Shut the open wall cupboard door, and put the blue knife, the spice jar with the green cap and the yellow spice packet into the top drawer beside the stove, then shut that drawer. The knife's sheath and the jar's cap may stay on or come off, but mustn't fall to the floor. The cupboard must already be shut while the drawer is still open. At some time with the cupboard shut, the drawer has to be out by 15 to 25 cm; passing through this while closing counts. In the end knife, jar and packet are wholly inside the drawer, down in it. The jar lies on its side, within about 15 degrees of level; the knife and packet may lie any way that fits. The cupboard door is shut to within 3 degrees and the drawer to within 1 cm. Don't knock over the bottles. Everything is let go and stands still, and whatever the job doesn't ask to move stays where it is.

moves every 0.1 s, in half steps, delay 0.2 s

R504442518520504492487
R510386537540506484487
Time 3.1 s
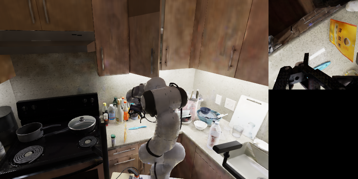C519 R501666518480598508404478520088e534566400

R514332553557510476477
R517300553566512473487
R520288550569514471475
R524292549569514471485
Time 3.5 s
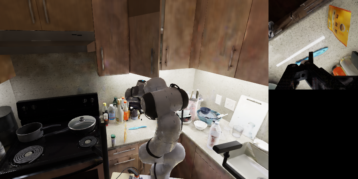C519 R501652524486596524403481518068e533566394

R526298553569514471474
R527302557569514471483
R525304559567514472474
R524302560567514472481
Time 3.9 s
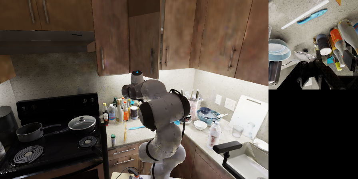C519 R503622532501583556402488518045e529570381

R523302561567514472478
R521300563567514472487
R524314560560512473479
R528326559552510476490
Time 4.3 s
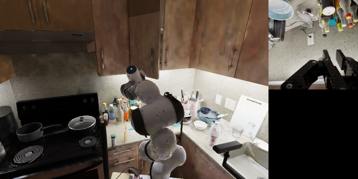C519 R506593541514558580402495521016e521572376

R537358556536508482491
R544384555523504489500
R541420549511502495500
R536444549507498496500
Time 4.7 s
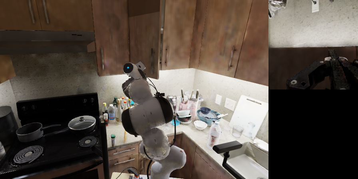C519 R511570548524535591403499526000e512574379

R533466546504496496500
R532476542502496496500
R530482540502496496500
R529482536503496494500
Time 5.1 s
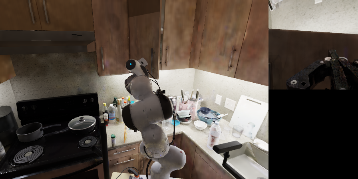C519 R516563553525532591404498527000e513572384

R532482539503494494500
R537484542503494494500
R547484555503492494500
R555484566503490494500
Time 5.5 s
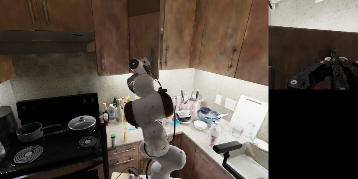C519 R520563557524532591404498526000e515570388

R569484589503486494500
R577484607503484494500
R578486622504482496500
R573486632504482496500
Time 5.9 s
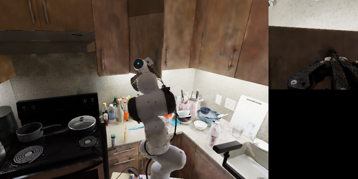C519 R526563563521532593403499523000e519568394

R560486639504482496500
R549486644504482496500
R533486645504482499500
R523484646504480499500
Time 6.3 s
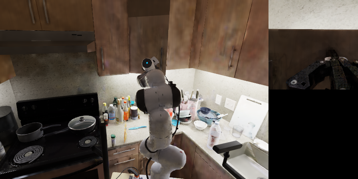C519 R536563578516531594401500516000e529566408

R512484635506482500500
R506484622506484500500
R500484602506486500500
R495484585506488497500
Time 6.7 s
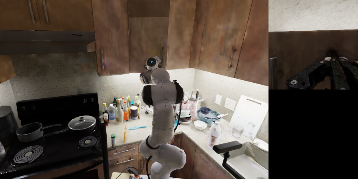C519 R540563595509530595400500510000e537568424

R493484568504490499500
R492484558504492499500
R492484549503494497500
R490486545
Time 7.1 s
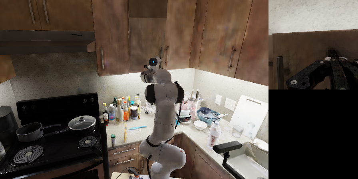C519 R540563605505529596400499505000e541571435

R492488541
R493490539
R496490531
R500500500500500500500
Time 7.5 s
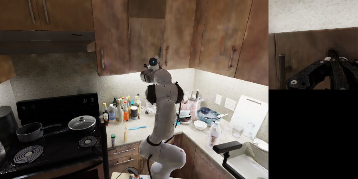C519 R539562610503528596400498503000e543573440

hold
hold
hold
R506522466489500500500
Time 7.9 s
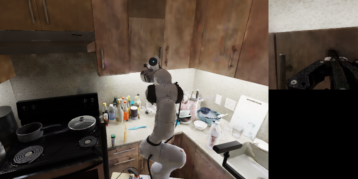C519 R539562610503528596400499503000e543573440

R514544431479500501500
R514570396468500498500
R510586369462502495500
R495602350458504493500
R484616341458506493500
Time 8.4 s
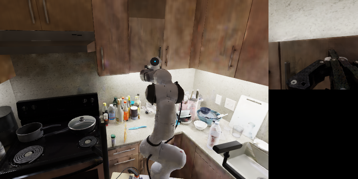C519 R540568605501535594400496503000e541571435

R477628337458508496500
R476634338458508499500
R478640341455510505500
R475640347456510509500
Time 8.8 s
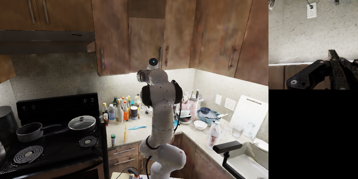C519 R536583587502553585400497505000e534567419

R475640355454510519500
R471640362456510526500
R469642372454512536500
R466644378455512540500
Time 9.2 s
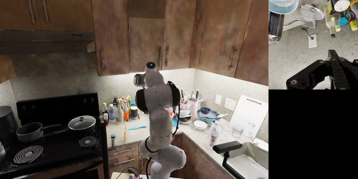C519 R532604568502571571401493510000e527566406

R463644383454512544500
R463644386452512546500
R460642389452512546500
R459638390452514546500
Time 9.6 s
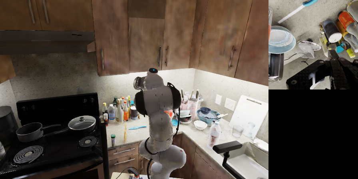C519 R527627552490585552404477518000e526566401

R456636393454514547500
R454636394454512547500
R454638400454512547500
R454640403452512548500
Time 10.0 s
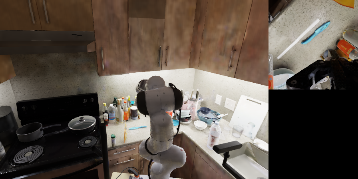C519 R522649536472591532413462532000e528566400

R454642408459510550500
R455642413463508551500
R457646423476508553514
R459648431484508556506
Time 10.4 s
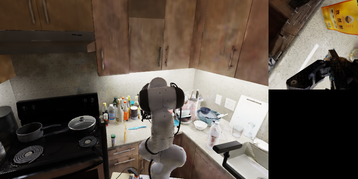C519 R515671522453587514426453548000e531566406

R460652444500510558514
R464658454511512561505
R467660465521514560519
R467664474528516559510
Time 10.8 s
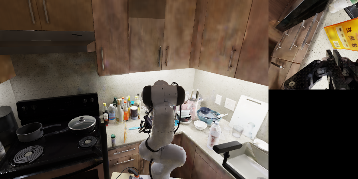C519 R509693511431571511445438555013e537567419

R466656488535516555517
R467652501540518550509
R467640518543518542507
R465632533544518535500
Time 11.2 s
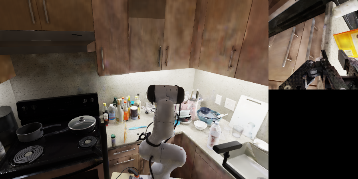C519 R503715503415547524469419550033e546576443

R459620544546518525500
R454610550549520520500
R465576544536514512500
R478546535524510508500
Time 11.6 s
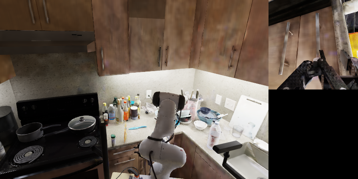C519 R498733504411526538487407533036e557596466

R494518528514506503500
R504498527510504502500
R505490523507504502500
R504488518507504502500
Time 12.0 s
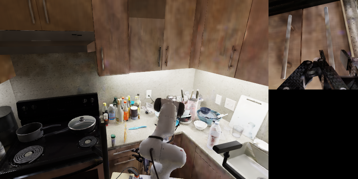C519 R494742506412518544492403524036e561611474

R501492513
R500494506
hold
hold
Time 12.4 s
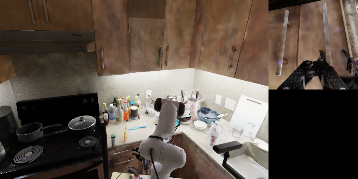C519 R494741509413517546493403521036e561611474

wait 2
R481506507501500501500
R463512513506500503500
R447516520508498503500
R439524525510498504500
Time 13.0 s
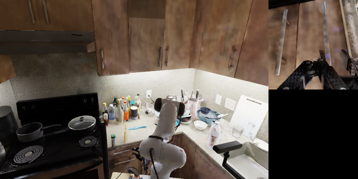C519 R493741509413516546493402520036e561611475

R439528525507498502493
R440528527504498502493
R457524519501498501488
R471522513500496500493
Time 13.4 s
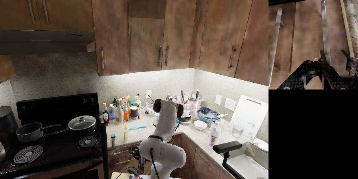C519 R486741513413512547495401516032e559614477

R487518507499498499472
R494516506499498499478
R494514503499498499481
R494508503500498500487
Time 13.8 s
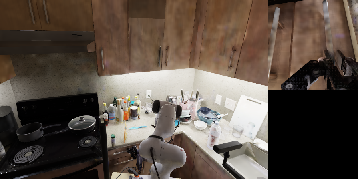C519 R482743514413511547495401515016e558617478

R494506503500498500487
R494506503500498500487
R502506490493498496490
R509504475485498493490
R515504461473500489490
R523504445462500484490
R527506433451500480490
R529506426444498476490
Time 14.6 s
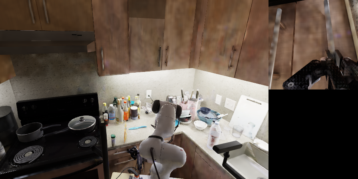C519 R482743513413514548495402519013e557616478

R530506422440500472490
R532506420437500472490
R532506420437502469490
R533506419437502469490
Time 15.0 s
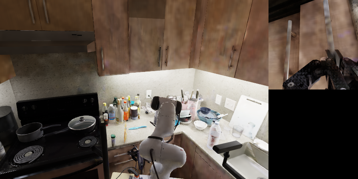C519 R485744507415530544488409539013e554606474

R535506415440506466490
R538506412443510463490
R540506406447514459490
R543506401452516455490
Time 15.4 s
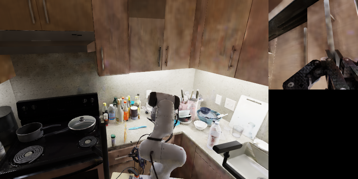C519 R487744499421549536480424561013e548595467

R546506392459518454490
R549506387464518454490
R551506382470516460490
R551504385474512464490
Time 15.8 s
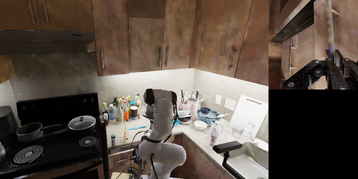C519 R491744489434568531474440576013e540587460

R543504403479508473490
R540502415485504478490
R536502427488502481490
R534502434492502483490
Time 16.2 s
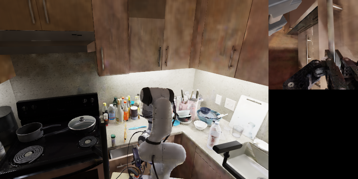C519 R495745477446579529473451583013e535581454

R531502443492500483490
R528502448492500486490
R528502454492500486490
R525502457492500488490
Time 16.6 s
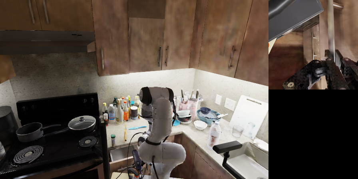C519 R497745471450582528472454584013e533580452

R526502458492500488490
R526502458492498488490
R526502458493498487490
R524502464495498489490
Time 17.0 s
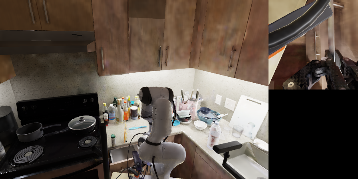C519 R499745468451583528472455585013e533579451

R522502468493498490490
R522500474495498491490
R520500478495498491490
R519500479495498491490
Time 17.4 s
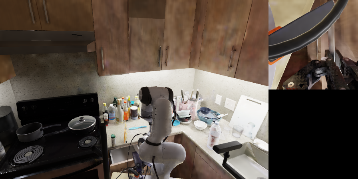C519 R499745466453584528472456585013e532579450

R519500479495498491490
R517500481495498491490
R516500485496500493490
R514500492496500496490
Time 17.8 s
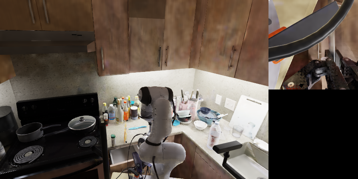C519 R500745465453584527471457585013e532579450

R513500496
R511500500
R511500503
R510500504
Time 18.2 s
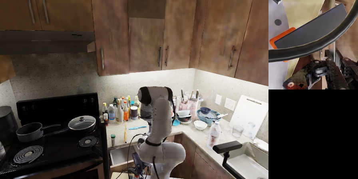C519 R500745463454585525469458585013e531578449

R510500504
R504500502504502502514
R500500500510500504500
R500496500510500504511
R496492507511500506500
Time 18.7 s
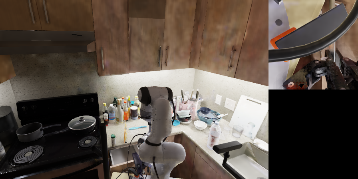C519 R501745462455586525469458586017e531578449

R497480503508500506500
R499470501507500507500
R500444506500500503500
R501420510493500501500
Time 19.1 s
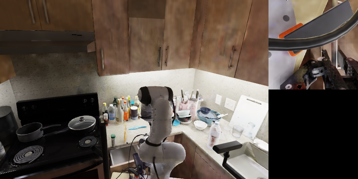C519 R503744461455585527469457585023e531577447

R498400524483498497500
R496388545479496492500
R497392575482488487500e478454314
R495400590482482481500e488470346
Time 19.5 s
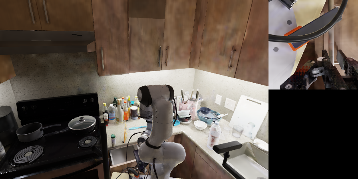C519 R504737460456588520468464588024e530572435

R496410606482476478500e497482390
R496420614481470474500e503490434
R496420626480462470500
R499416641480454467500
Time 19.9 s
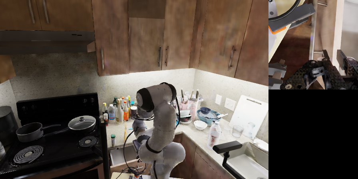C519 R506725470462592511459473587024e528567416

R498398648481448466500
R499382650481440463500
R499358639485436461508
R501338623492434460508
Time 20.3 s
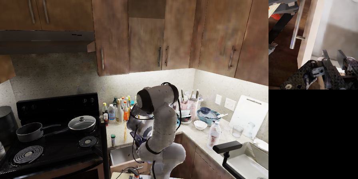C519 R505716485472596503442481579024e528566410

R499330603499436465511
R495338576502442470505
R487364556501446475507
R486388549498446477500
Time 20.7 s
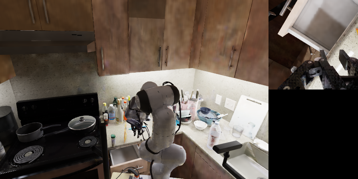C519 R503694506488599500418490557035e527566407

R480416552495446483500
R475436557492448486500
R467458561489450488500
R459476567486452491500
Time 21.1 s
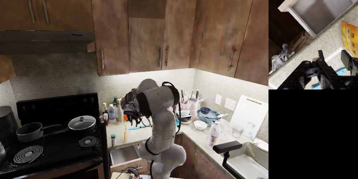C519 R498675515497600506406495534040e526566403

R472494549483466494500
R488508531483478494500
R502514514483488494500
R511514503486492494500
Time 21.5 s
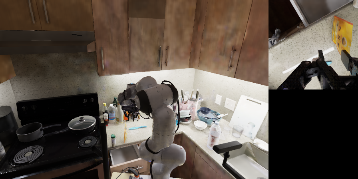C519 R492668523498600507401497516040e527566409

R514510498486494494500
R516508496486494494500
R514508498487496495500
R511508497490498496500
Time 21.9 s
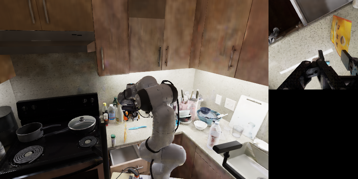C519 R491669524498600505401498513040e527566413

R507506499494498497500
R503504497
hold
R502498496
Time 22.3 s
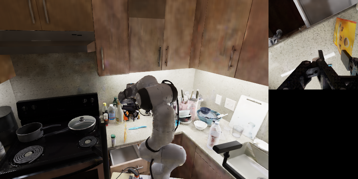C519 R493670525500600500401500511040e528567416

R502498496
R503498497
R503498497
R503498497
R503498497
R503498497
R503498497
hold
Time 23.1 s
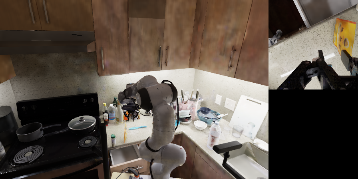C519 R492670524500600500401500511040e528567417

R502502496
R502502496
R500502497
R501502499
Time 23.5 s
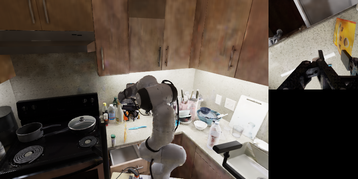C519 R493670524501600500401501511040e528567416

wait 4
R467506506
R435512510499502501500
R416526514
R408538519
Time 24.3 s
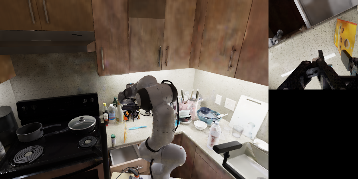C519 R492670523501600500401501511040e528567416

R427558522
R447572526
R465578525501504504500
R475580523501504504500
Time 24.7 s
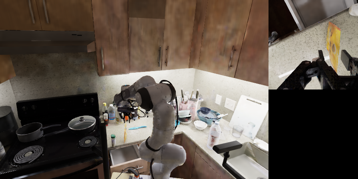C519 R483675523502600500401502510040e527567420

R480558516501504504460
R481538512500504503460
R483520511501504501463
R483510511504504502474
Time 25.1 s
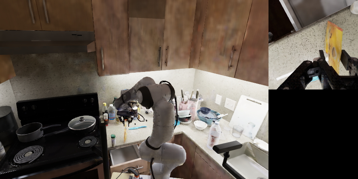C519 R481684524501600499401501510031e529569427

R483506511504504502484
R484506510503504503494
R487508507
R490508507
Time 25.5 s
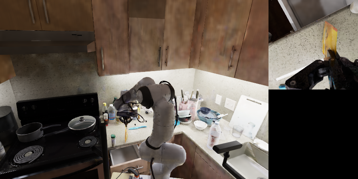C519 R480685525501600499401501511004e529569428

R496488501500498500500
R499468496
R512458464499480501497
R527450430497464500497
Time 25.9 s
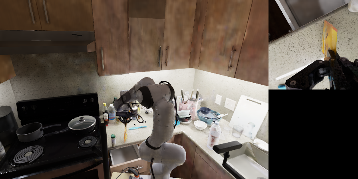C519 R479685525500600500401500512003e528569428

R537456391497452506497
R543464360497448508497
R539476350495452515497
R532486348497458523497
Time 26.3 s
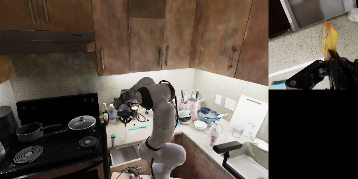C519 R479682519498600500400498496003e527568421

R526494354495462527497
R521500356495464530497
R518496394497472523497
R513492430500482514497
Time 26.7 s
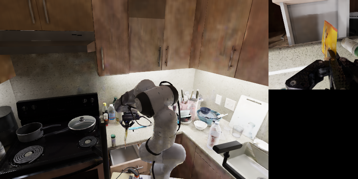C519 R482682501488599495404487477003e526566403

R508486459501490510497
R501486475500494508497
R500486480498496507497
R499488482498496507497
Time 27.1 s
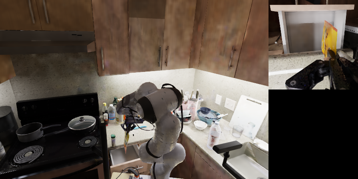C519 R484683492484598494406483469003e528567394

R499488484498496504497
R500492489
R502494493
hold
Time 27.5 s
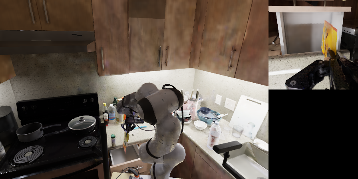C519 R484681490481598493407480468003e528567391

hold
hold
R500504503
R500502503
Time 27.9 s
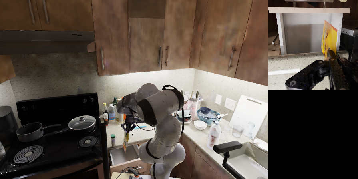C519 R484681489481598493408480467003e528567390

R500502503
R498502504
R498502504
R498502504
R498502504
R498502504
R497502503
R497500503
R498500504
R498498504
R498498504
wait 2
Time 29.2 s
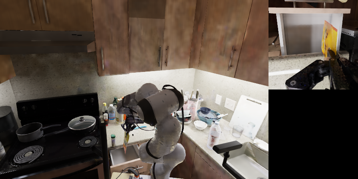C519 R484681489481598493408480467003e528567390

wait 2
R500538500495500513497
R500576497491500528497
R501612499486500541497
R507636499485500545497
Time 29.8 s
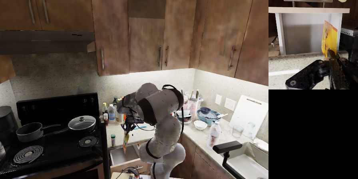C519 R483682489479597492408477467003e528567393

R506642497483500543497
R500642497485500542497
R496634498488500539497
R493626501488500536497
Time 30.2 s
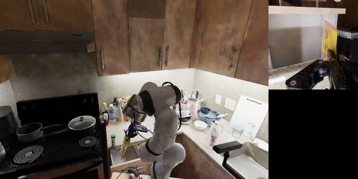C519 R484698489457589484416455470003e530566409

R493616507488500534497
R494610511489502532497
R494602511491502531497
R494594508489502529497
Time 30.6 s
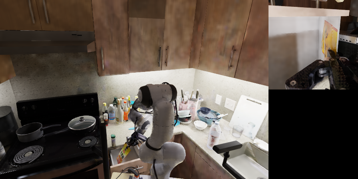C519 R483715487442578478426438474003e531570432

R494580506491500525497
R494568506492500524497
R493544504495500515497
R494524503498500510497
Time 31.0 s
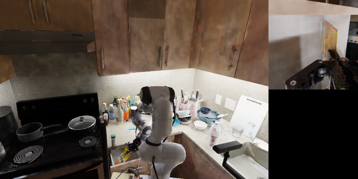C519 R483729488432569475435428477003e534579450

R496508501
hold
R500502497
R500502494
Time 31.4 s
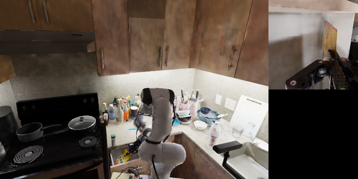C519 R482733489428565474439424478003e536584457

R502502493
R502502493
R500500492
R500500492
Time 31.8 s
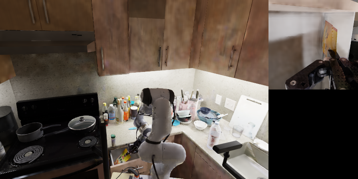C519 R482733489428565475439424478003e536584457

R502500493
R502500493
R503500494
R502500496
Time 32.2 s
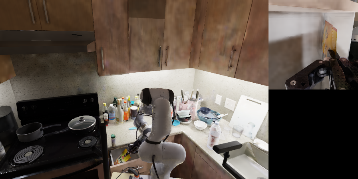C519 R482733489428564475439423478003e536584457

R502500496
R502500496
R502500496
R502500496
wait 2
R500500500499500499517
R500498500499500499517
R506518506506500480521
R512536516514500462511
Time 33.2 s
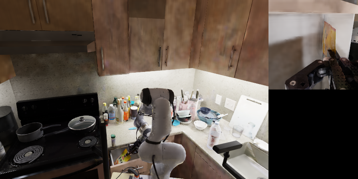C519 R482733488428564474439423479009e535584457

R516548523518500447510
R512550522520502440506
R511548520517502437510
R515546519513502435506
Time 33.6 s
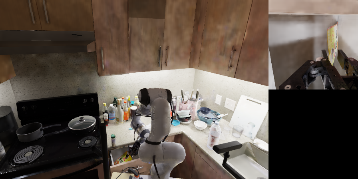C519 R485739489441577478427437474029e531583456

R524540519510500435507
R533536523510500435500
R532490522510500446500
R528446520508500459500
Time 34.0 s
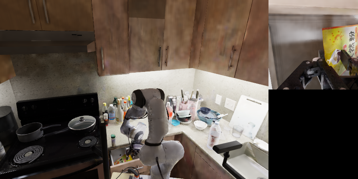C519 R487745490470594483411466469039e520583453

R519392520508500476500
R515350519506498489500
R523340530503486497500
R534346545503472500500
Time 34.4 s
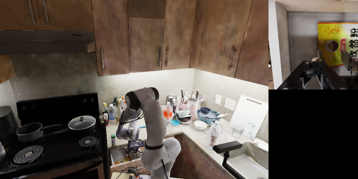C519 R490740494491599488407487465040e513580444

R555374578503452500500
R570404605504436499500
R579428632506420497500
R587442652506412497500
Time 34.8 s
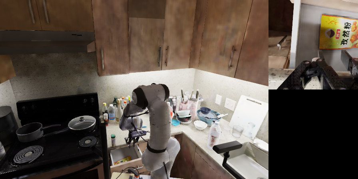C519 R494719501492599490414488451040e523571432

R588450662506408494506
R588456668506408494506
R586460669506406494506
R588462670504406493500
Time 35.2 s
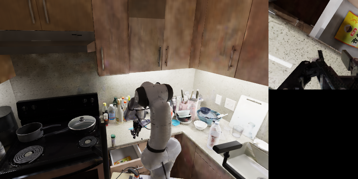C519 R504708520494600494442492419044e527571433

R584466669504408493500
R581468669504410493500
R568482662504420493500
R557494656502428493500
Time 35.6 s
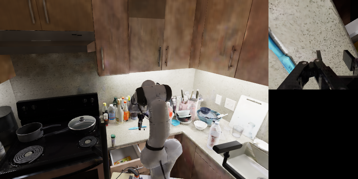C519 R515700542497600498483498401047e527575441

R539514642500444494500
R525530636497456494500
R507548626496472496500
R496562620496482496500
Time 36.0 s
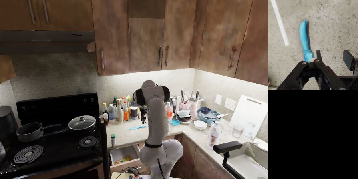C519 R521696561498600502516503401047e526581451

R498554590494490497500
R504542562494494497500
R512526538494498500500
R515514524
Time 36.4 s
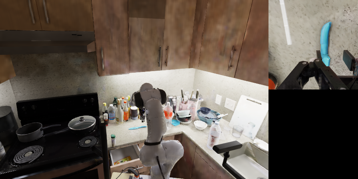C519 R519701574500600502525502403047e525590462

R517508517
R515508513
R514510514
R508510512
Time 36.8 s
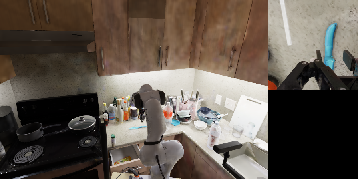C519 R519703576500600501525501403047e524593465

R503506509
R497502503
hold
R499496499
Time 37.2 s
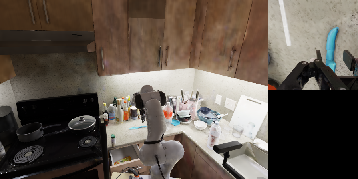C519 R521704578499600500525500403047e526595467

R502496496
R503498494
R503498494
R503498494
R503498494
R503498494
R503498494
R503498494
R502498496
R502498496
R502498496
R500498497
hold
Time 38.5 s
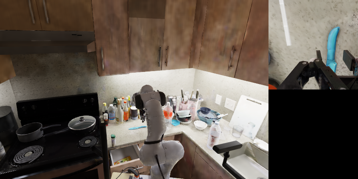C519 R521704578499600500526500403047e526595467

hold
hold
hold
hold
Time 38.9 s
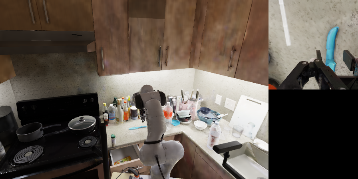C519 R521704578500600500526500403047e526595467

hold
R502520490501506499500
R502540479501512499500
R500558480501512499500
R500566486503510500500
R499564496503506500500
R498562507504504502500
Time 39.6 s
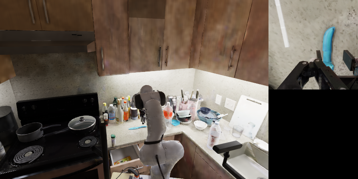C519 R521709575500600499522499403047e525595467

R497556514504504502500
R494552517504504502500
R492544518506504503500
R490538518506502503500
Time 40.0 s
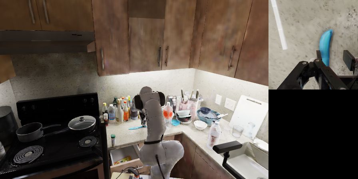C519 R522716573501600498521498402047e525596468

R490528518506502503500
R490520518504502504500
R490516518504502504460
R490514518504502504460
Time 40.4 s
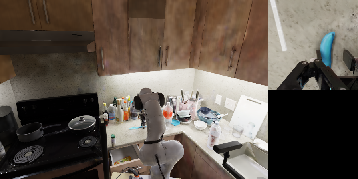C519 R522719573502600498521498402047e524598469

R490514518504502504460
R490514518504502504467
R493514515504504504476
R493514513501504504476
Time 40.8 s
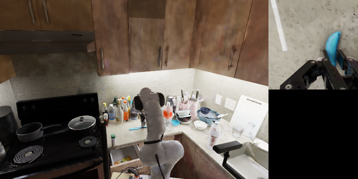C519 R522720573502600499521499402024e524598469

R496492504501502504476
R496470496
R499450465
R502428432
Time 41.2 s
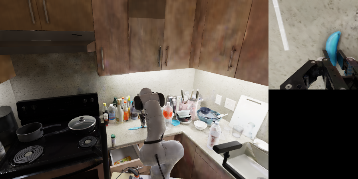C519 R521720574501600500521500402023e524597469

R500418387
R501416350
R492432323500502500490
R486448306
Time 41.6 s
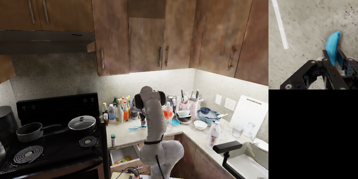C519 R521714569500600500520500402023e525592464

R481466297
R478476294
R478480297501502499490
R478480300
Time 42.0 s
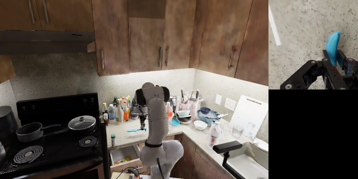C519 R518709547499600499518500402023e527579449

R475482311
R472484320503502497490
R464492338
R460500353504502499490
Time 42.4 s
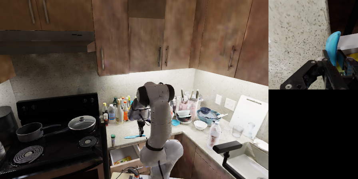C519 R513710522499600498517499401023e529571434

R452510377
R447520395504502499490
R440530416504504499490
R434538430504504499490
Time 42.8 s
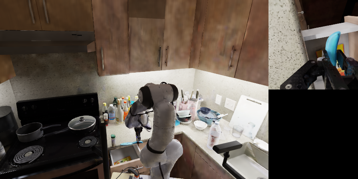C519 R506713502499600499515499401023e531568424

R453526454
R475516474
R495506489
R504498496
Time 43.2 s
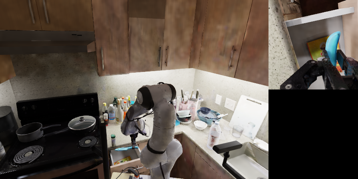C519 R496718493499600500513500401023e529568423

R506496497
R506496497
R507496496
R506496494
R504496496
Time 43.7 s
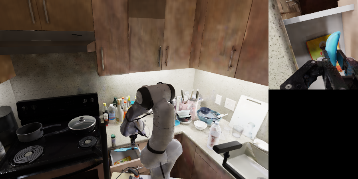C519 R495718493499600500512500401023e528568424

R503494497
R500494497
R500494497
R500496497
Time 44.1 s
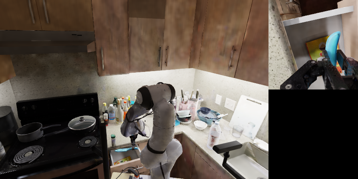C519 R496718492500600500513500401023e528568423

hold
hold
hold
hold
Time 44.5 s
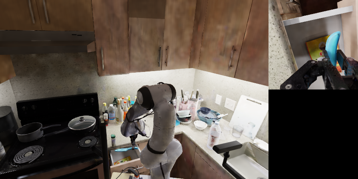C519 R496718492500600501513501401023e528568423

hold
R500532500499502499490
R500564500
R500594500499506499490
R499614501499508499490
R493610501497520500490
R484600504497530500490
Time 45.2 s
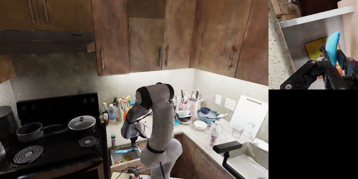C519 R497723491500600501511501401023e526569427

R474576508497544500490
R464558512500556500490
R457548510500564500490
R453542509500566500490
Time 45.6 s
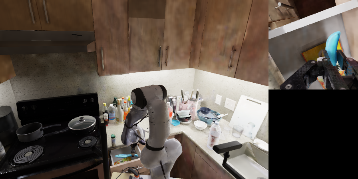C519 R496735490500600500496500400023e520574438

R452542507500564500490
R453544506500564500490
R462552506500552500490
R470560506500540500490
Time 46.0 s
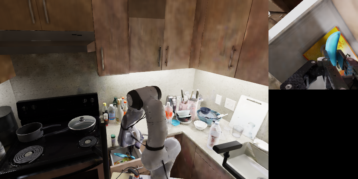C519 R490739489500600500466501406023e513578441

R483568508500528500490
R488572508500520500490
R490560507499512501490
R490546507499508501490
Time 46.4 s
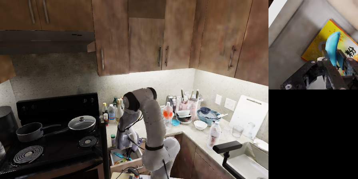C519 R486744489501600501449501414023e508581444

R491532508499506501490
R494522508499506501490
R493516507
R494516506
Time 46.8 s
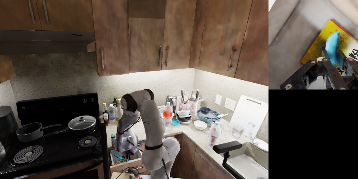C519 R486749489501600501447501415023e505585448

R496514504
R497512503
R500508503
hold
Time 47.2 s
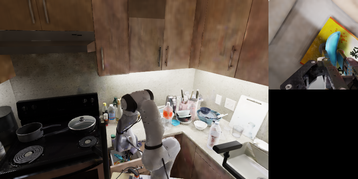C519 R485750490500600500444501417023e504586449

hold
hold
R501496499
R500496497
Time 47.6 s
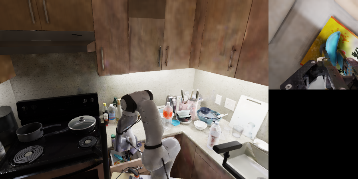C519 R485751490500600500444500417023e504587450

R500496497
R500496497
R500496497
R501496499
R501496499
R501496499
R501496499
R501496499
R501496499
R501496499
R502498496
R502498496
hold
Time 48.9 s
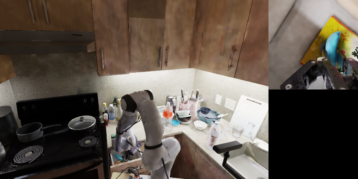C519 R485751490500600500445501417023e504587450

hold
hold
hold
hold
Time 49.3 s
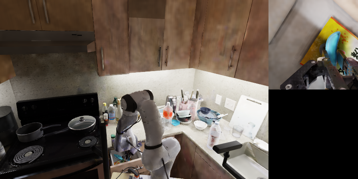C519 R485751490500600500445500417023e504587449

hold
R500500500500500500514
R500500500500500500514
R500472500500500500515
R500444500500500500507
R501394504501490504500
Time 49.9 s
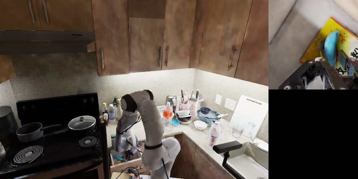C519 R485751490500600500445501417034e505586449

R504352504501478507500
R504326507502464514500
R508316509505454523500
R505336509509450536511
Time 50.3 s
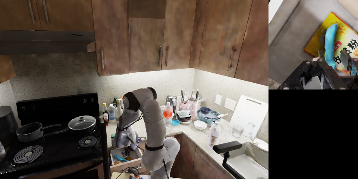C519 R484739493497600503449501414038e510579441

R501358510509450547511
R488382511510448560519
R476396518511444570510e561480439
R461406529512444582519e546490476
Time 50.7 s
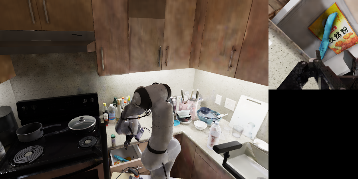C519 R484716495481598506468499405050e525569424

R451410541513446592510e532498508
R439422558512450599509
R436438572512454602500
R439468581509462599500
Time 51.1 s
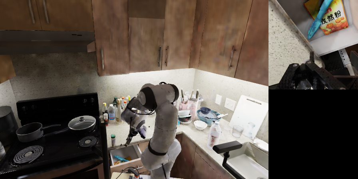C519 R480706495450586499491494401070e531567419

R444506584503468591500
R462532567499478559500
R478546549496484531500
R489542532497490511500
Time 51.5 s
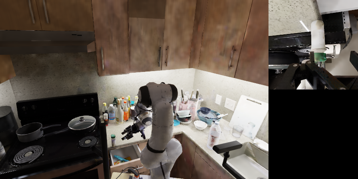C519 R470695502414550490511500401070e531570431

R492520521498494504500
R497506517
R498502513
R500504508
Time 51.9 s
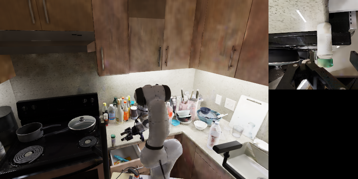C519 R468700505411543487515500401070e526576443

R504510504
R504510502
R506508500
R504504499
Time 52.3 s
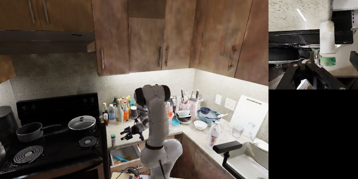C519 R468700507410542486516501401070e526576444

R504500499
R503496497
R503496497
R503496497
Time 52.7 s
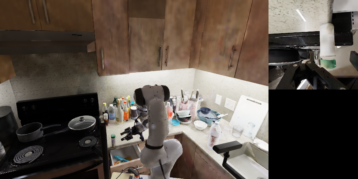C519 R468701507410542486516500401070e525577445

R500496497
R500496497
R500496497
R502496496
R500496497
R500496497
R500496497
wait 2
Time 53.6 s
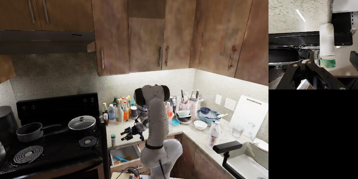C519 R468701507411542485516500401070e525577445

hold
hold
hold
hold
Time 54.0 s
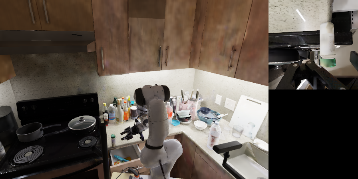C519 R468701507411542485516500401070e526577445

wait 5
R476514498
R449528493
R431538491
R420548494
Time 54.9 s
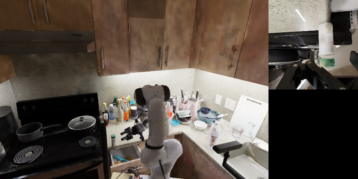C519 R468701506411542485517499401070e525577445

R422552497
R428550502
R436546508
R439542514506504497500
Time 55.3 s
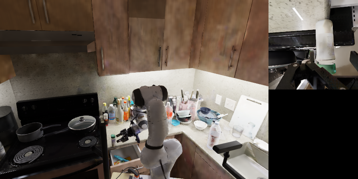C519 R458703502410541483518498402070e522578446

R456536517506504497500
R470530520506502497500
R481528521507502499460
R488526522507504499460
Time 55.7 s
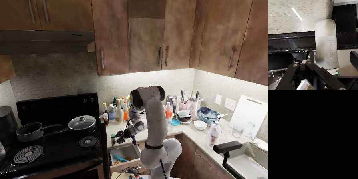C519 R451706501411541483518497402070e519579447

R490524521506504497460
R490524521506504497460
R490522515504502499460
R490520510504502499461
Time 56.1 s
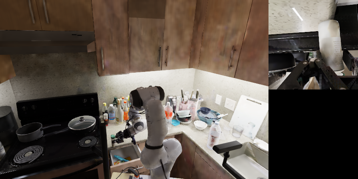C519 R450706502411542484517498401043e518579447

R501500507499504493461
R511482500496506487461
R530474494487514471490
R547468488478520457490
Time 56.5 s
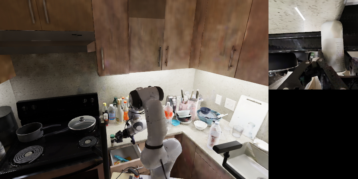C519 R448707504410542485516500401039e518580447

R568466476470528443490
R583464465463532433490
R589462460461538430490
R590460458459540428490
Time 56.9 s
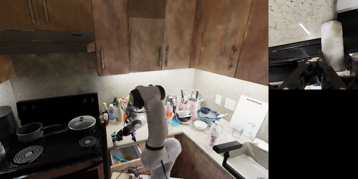C519 R453707506420559489505488401039e519576441

R590464458462542428490
R592470460464544430490
R593482461472550430490
R593494464478554430490
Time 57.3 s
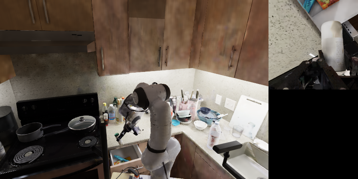C519 R464704503445582488480473406039e524570430

R591508465489558430490
R590518467497562433490
R588530468509564434490
R581534469514560440490
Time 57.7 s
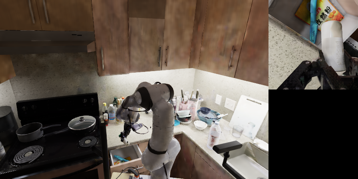C519 R476705501474596489449477417039e527568425

R569526473515548455490
R568528476518548455490
R560520484515538466490
R570528486518544458490
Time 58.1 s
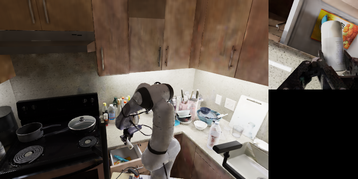C519 R484711498501600497426499433039e526568424

R581538486521552450490
R592548484524560438490
R577536488517548451490
R554518498511530468490
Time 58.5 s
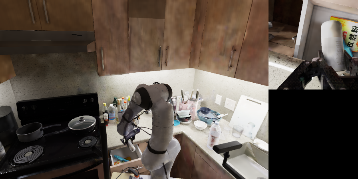C519 R491716496520598504416520450039e525569426

R537500507506518480490
R534488509505510485490
R534484506503508486490
R534484504505506487490
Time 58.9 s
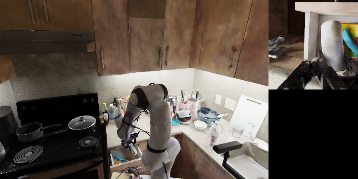C519 R495721494533594504413532463039e521571430

R530486502503506489490
R521488499502504493490
R513490499
R507492499
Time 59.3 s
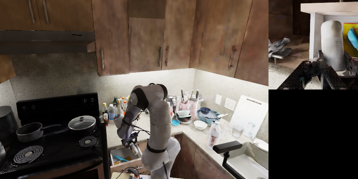C519 R498720495538592505414537466039e520571430

R504494499
R503498500
R503500497
R502502496
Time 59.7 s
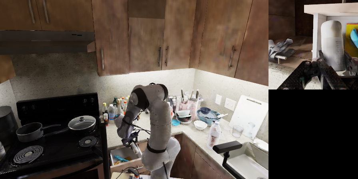C519 R499719495539592505414538467039e521571430

R502502496
R502502496
hold
hold
hold
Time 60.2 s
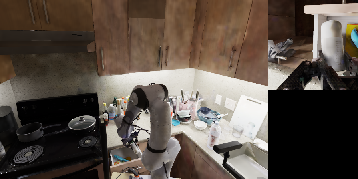C519 R500719495539592505414538467039e521571429

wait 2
R500528503
R503556506500498497490
R504584507499498496490
R503604509499500496490
R500614511497502494490
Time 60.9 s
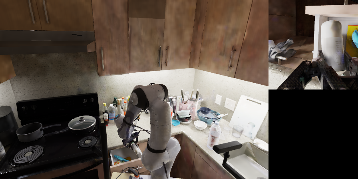C519 R501720495540592505415539465039e520571431

R497612517497502494490
R494606522496502493490
R491600522496502493490
R490592521494502494490
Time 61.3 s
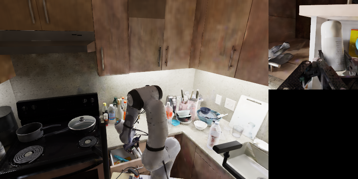C519 R503733494542591503416540464039e514577439

R490588518494502494490
R491580517492502494490
R491576514490502496490
R491560511492502497490
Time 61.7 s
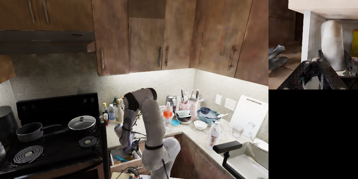C519 R504743495545589500417542462039e508584448

R488544508493504498490
R489532505
R489522503
R490518501
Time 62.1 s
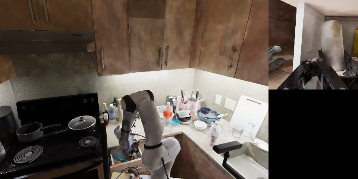C519 R504749496547588498418543461039e505589452

R492518500
R492516500497502500514
R494514500497500500512
R486488497500500500514e509494497
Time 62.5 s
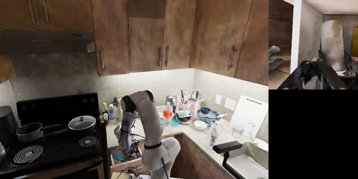C519 R503750497547588496418542461039e504590453

R478462494500500500508
R471432487500502503500
R469406479500502506500
R473374463495506521500
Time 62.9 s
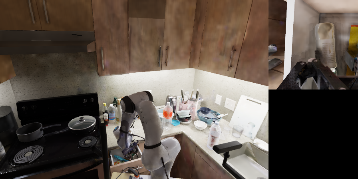C519 R500750497546589495418541461052e504590453

R480350444494508534500
R505346429489510546492
R529348420489510552492
R536388436493506539494
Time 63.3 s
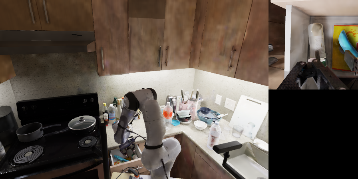C519 R492738494536593490412530463052e511582446

R532430453501502524500
R521466467504500510500
R509488475504500504500
R503498483
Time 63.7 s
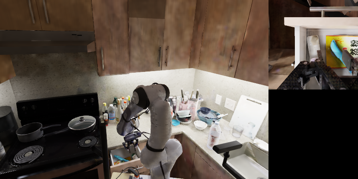C519 R496722487518597484407512465044e523571431

R504498490
R507496493
R507492496
R504492499
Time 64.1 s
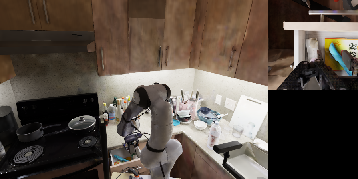C519 R496722485517597484407511465044e524570429

R503494500
hold
hold
hold
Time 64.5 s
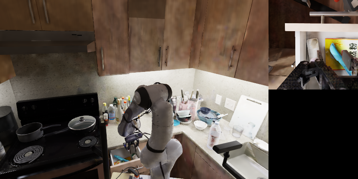C519 R496721484516598485407510465044e525569427

hold
hold
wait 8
R498500504
R498500504
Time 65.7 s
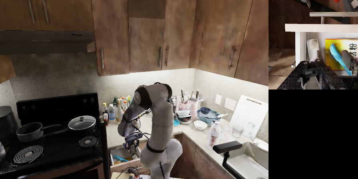C519 R497721484516598485407510465044e525569427

R497498506
R498500504
hold
hold
hold
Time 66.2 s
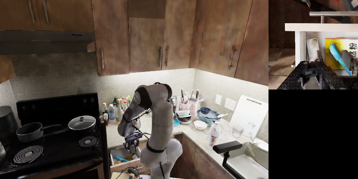C519 R496721485516598485407510465044e525569427

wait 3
R520498451494504522479
R539498402489508546479
R556502361484510565460
R570500345488510572471
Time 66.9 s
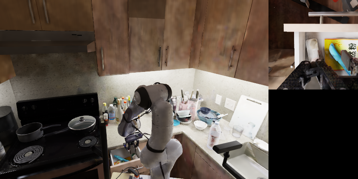C519 R496722483512598483406506467036e526569427

R563518360497508569479
R547540381506506564490
R526568412512502550500
R517590437515500539500e442536613
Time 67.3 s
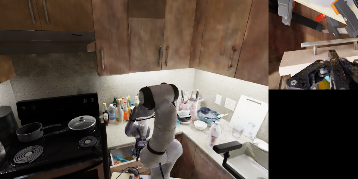C519 R505725464480594474407473474000e531567421

R515606461512498524500e420556648
R516618479510496513500e410574666
R513614499507496504500
R501600516504496502500
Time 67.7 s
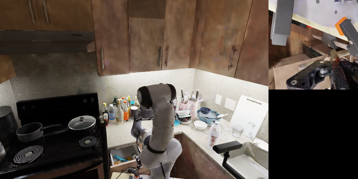C519 R507734454460589480414455475000e528570428

R488570534506496503500
R478544546510498504500
R473522556513500507500
R472508560517500509500
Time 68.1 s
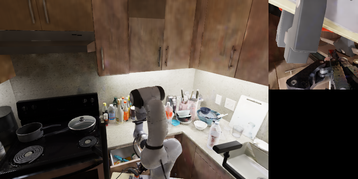C519 R508747454460590480414456473000e518579446

R469502569521500510500
R465498583527500513500
R456498602534502515500
R452496618539502518500
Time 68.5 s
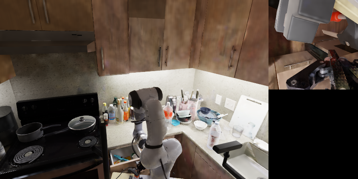C519 R506749460459590484415456470000e516582449

R449496623541502519500
R450496628542500518500
R453496628542500518500
R456496628541500517500
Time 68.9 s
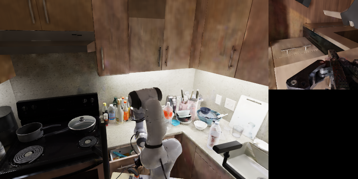C519 R501750472454589497417456464000e516583451

R457496626539500515500
R457496626538500514500
R457496626536500512500
R459496628536500512500
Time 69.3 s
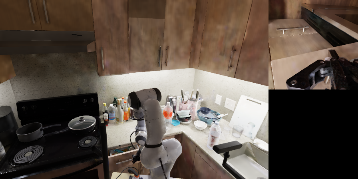C519 R496749486449585510420457457000e515585454

R460496621534502512500
R463496615531502512500
R469496601525502509500
R474494588522502506500
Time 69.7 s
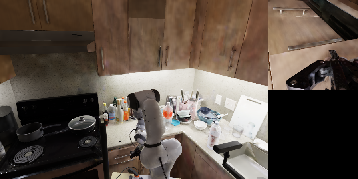C519 R490750500444581520423459452000e514588457

R478494576518502505500
R481494567515502505500
R483494563514502503500
R483494560511502503500
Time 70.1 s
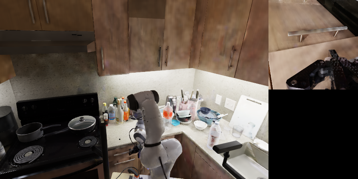C519 R487750509442578525424460450000e513591459

R487494551510502502500
R491494539510502502500
R501488516507502502514
R512484489506502500500
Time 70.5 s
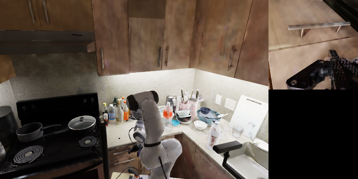C519 R486750512442577526424460449000e513592460

R523470467503502500507
R534456448500502500500
R543428437497502497533
R545404435494500497538
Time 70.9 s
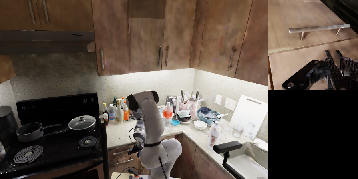C519 R488750510443578525423460450012e513591459

R548378438490500496540
R550360442489502494540
R536384457494502497540
R522414471500504500540
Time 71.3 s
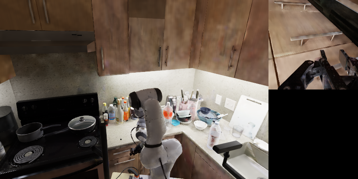C519 R494743502444581519423459451037e517584453

R512448478501504501536
R509472480500502500526
R507484487501500499516
R506486492501500499507
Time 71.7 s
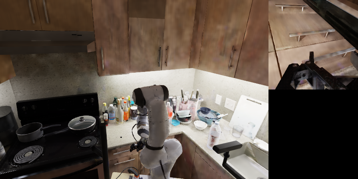C519 R497732499445581518422458453076e523575442

R504486496
R503486497
R501490499
R499494499
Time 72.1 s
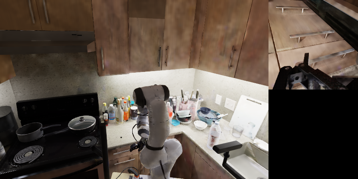C519 R497731497445582518422458453088e524575441

hold
hold
R499504501
R499504501
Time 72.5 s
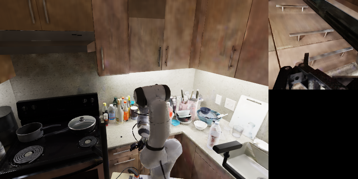C519 R498729497445581519422458453088e525574439

R501504501
R501504501
R501504501
R501504501
R499504501
R499504501
R499504501
R500504503
R500504503
R500504503
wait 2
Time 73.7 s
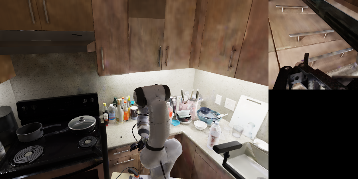C519 R498730497445582519422458453088e525574439

hold
hold
hold
hold
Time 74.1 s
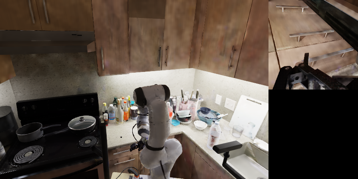C519 R498730497445582519422459453088e524574439

hold
hold
hold
hold
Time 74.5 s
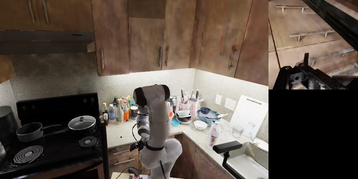C519 R498730497445582519422459453088e524574440

hold
hold
hold
hold
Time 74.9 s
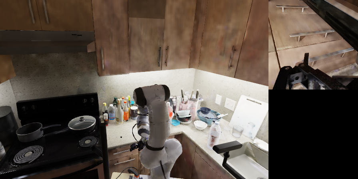C519 R498730497445582519422459453088e524574440

hold
hold
hold
hold
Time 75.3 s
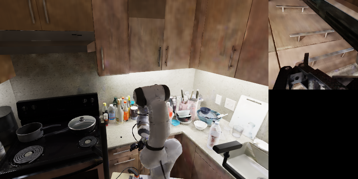C519 R498730497445582519422459453088e524574440

done
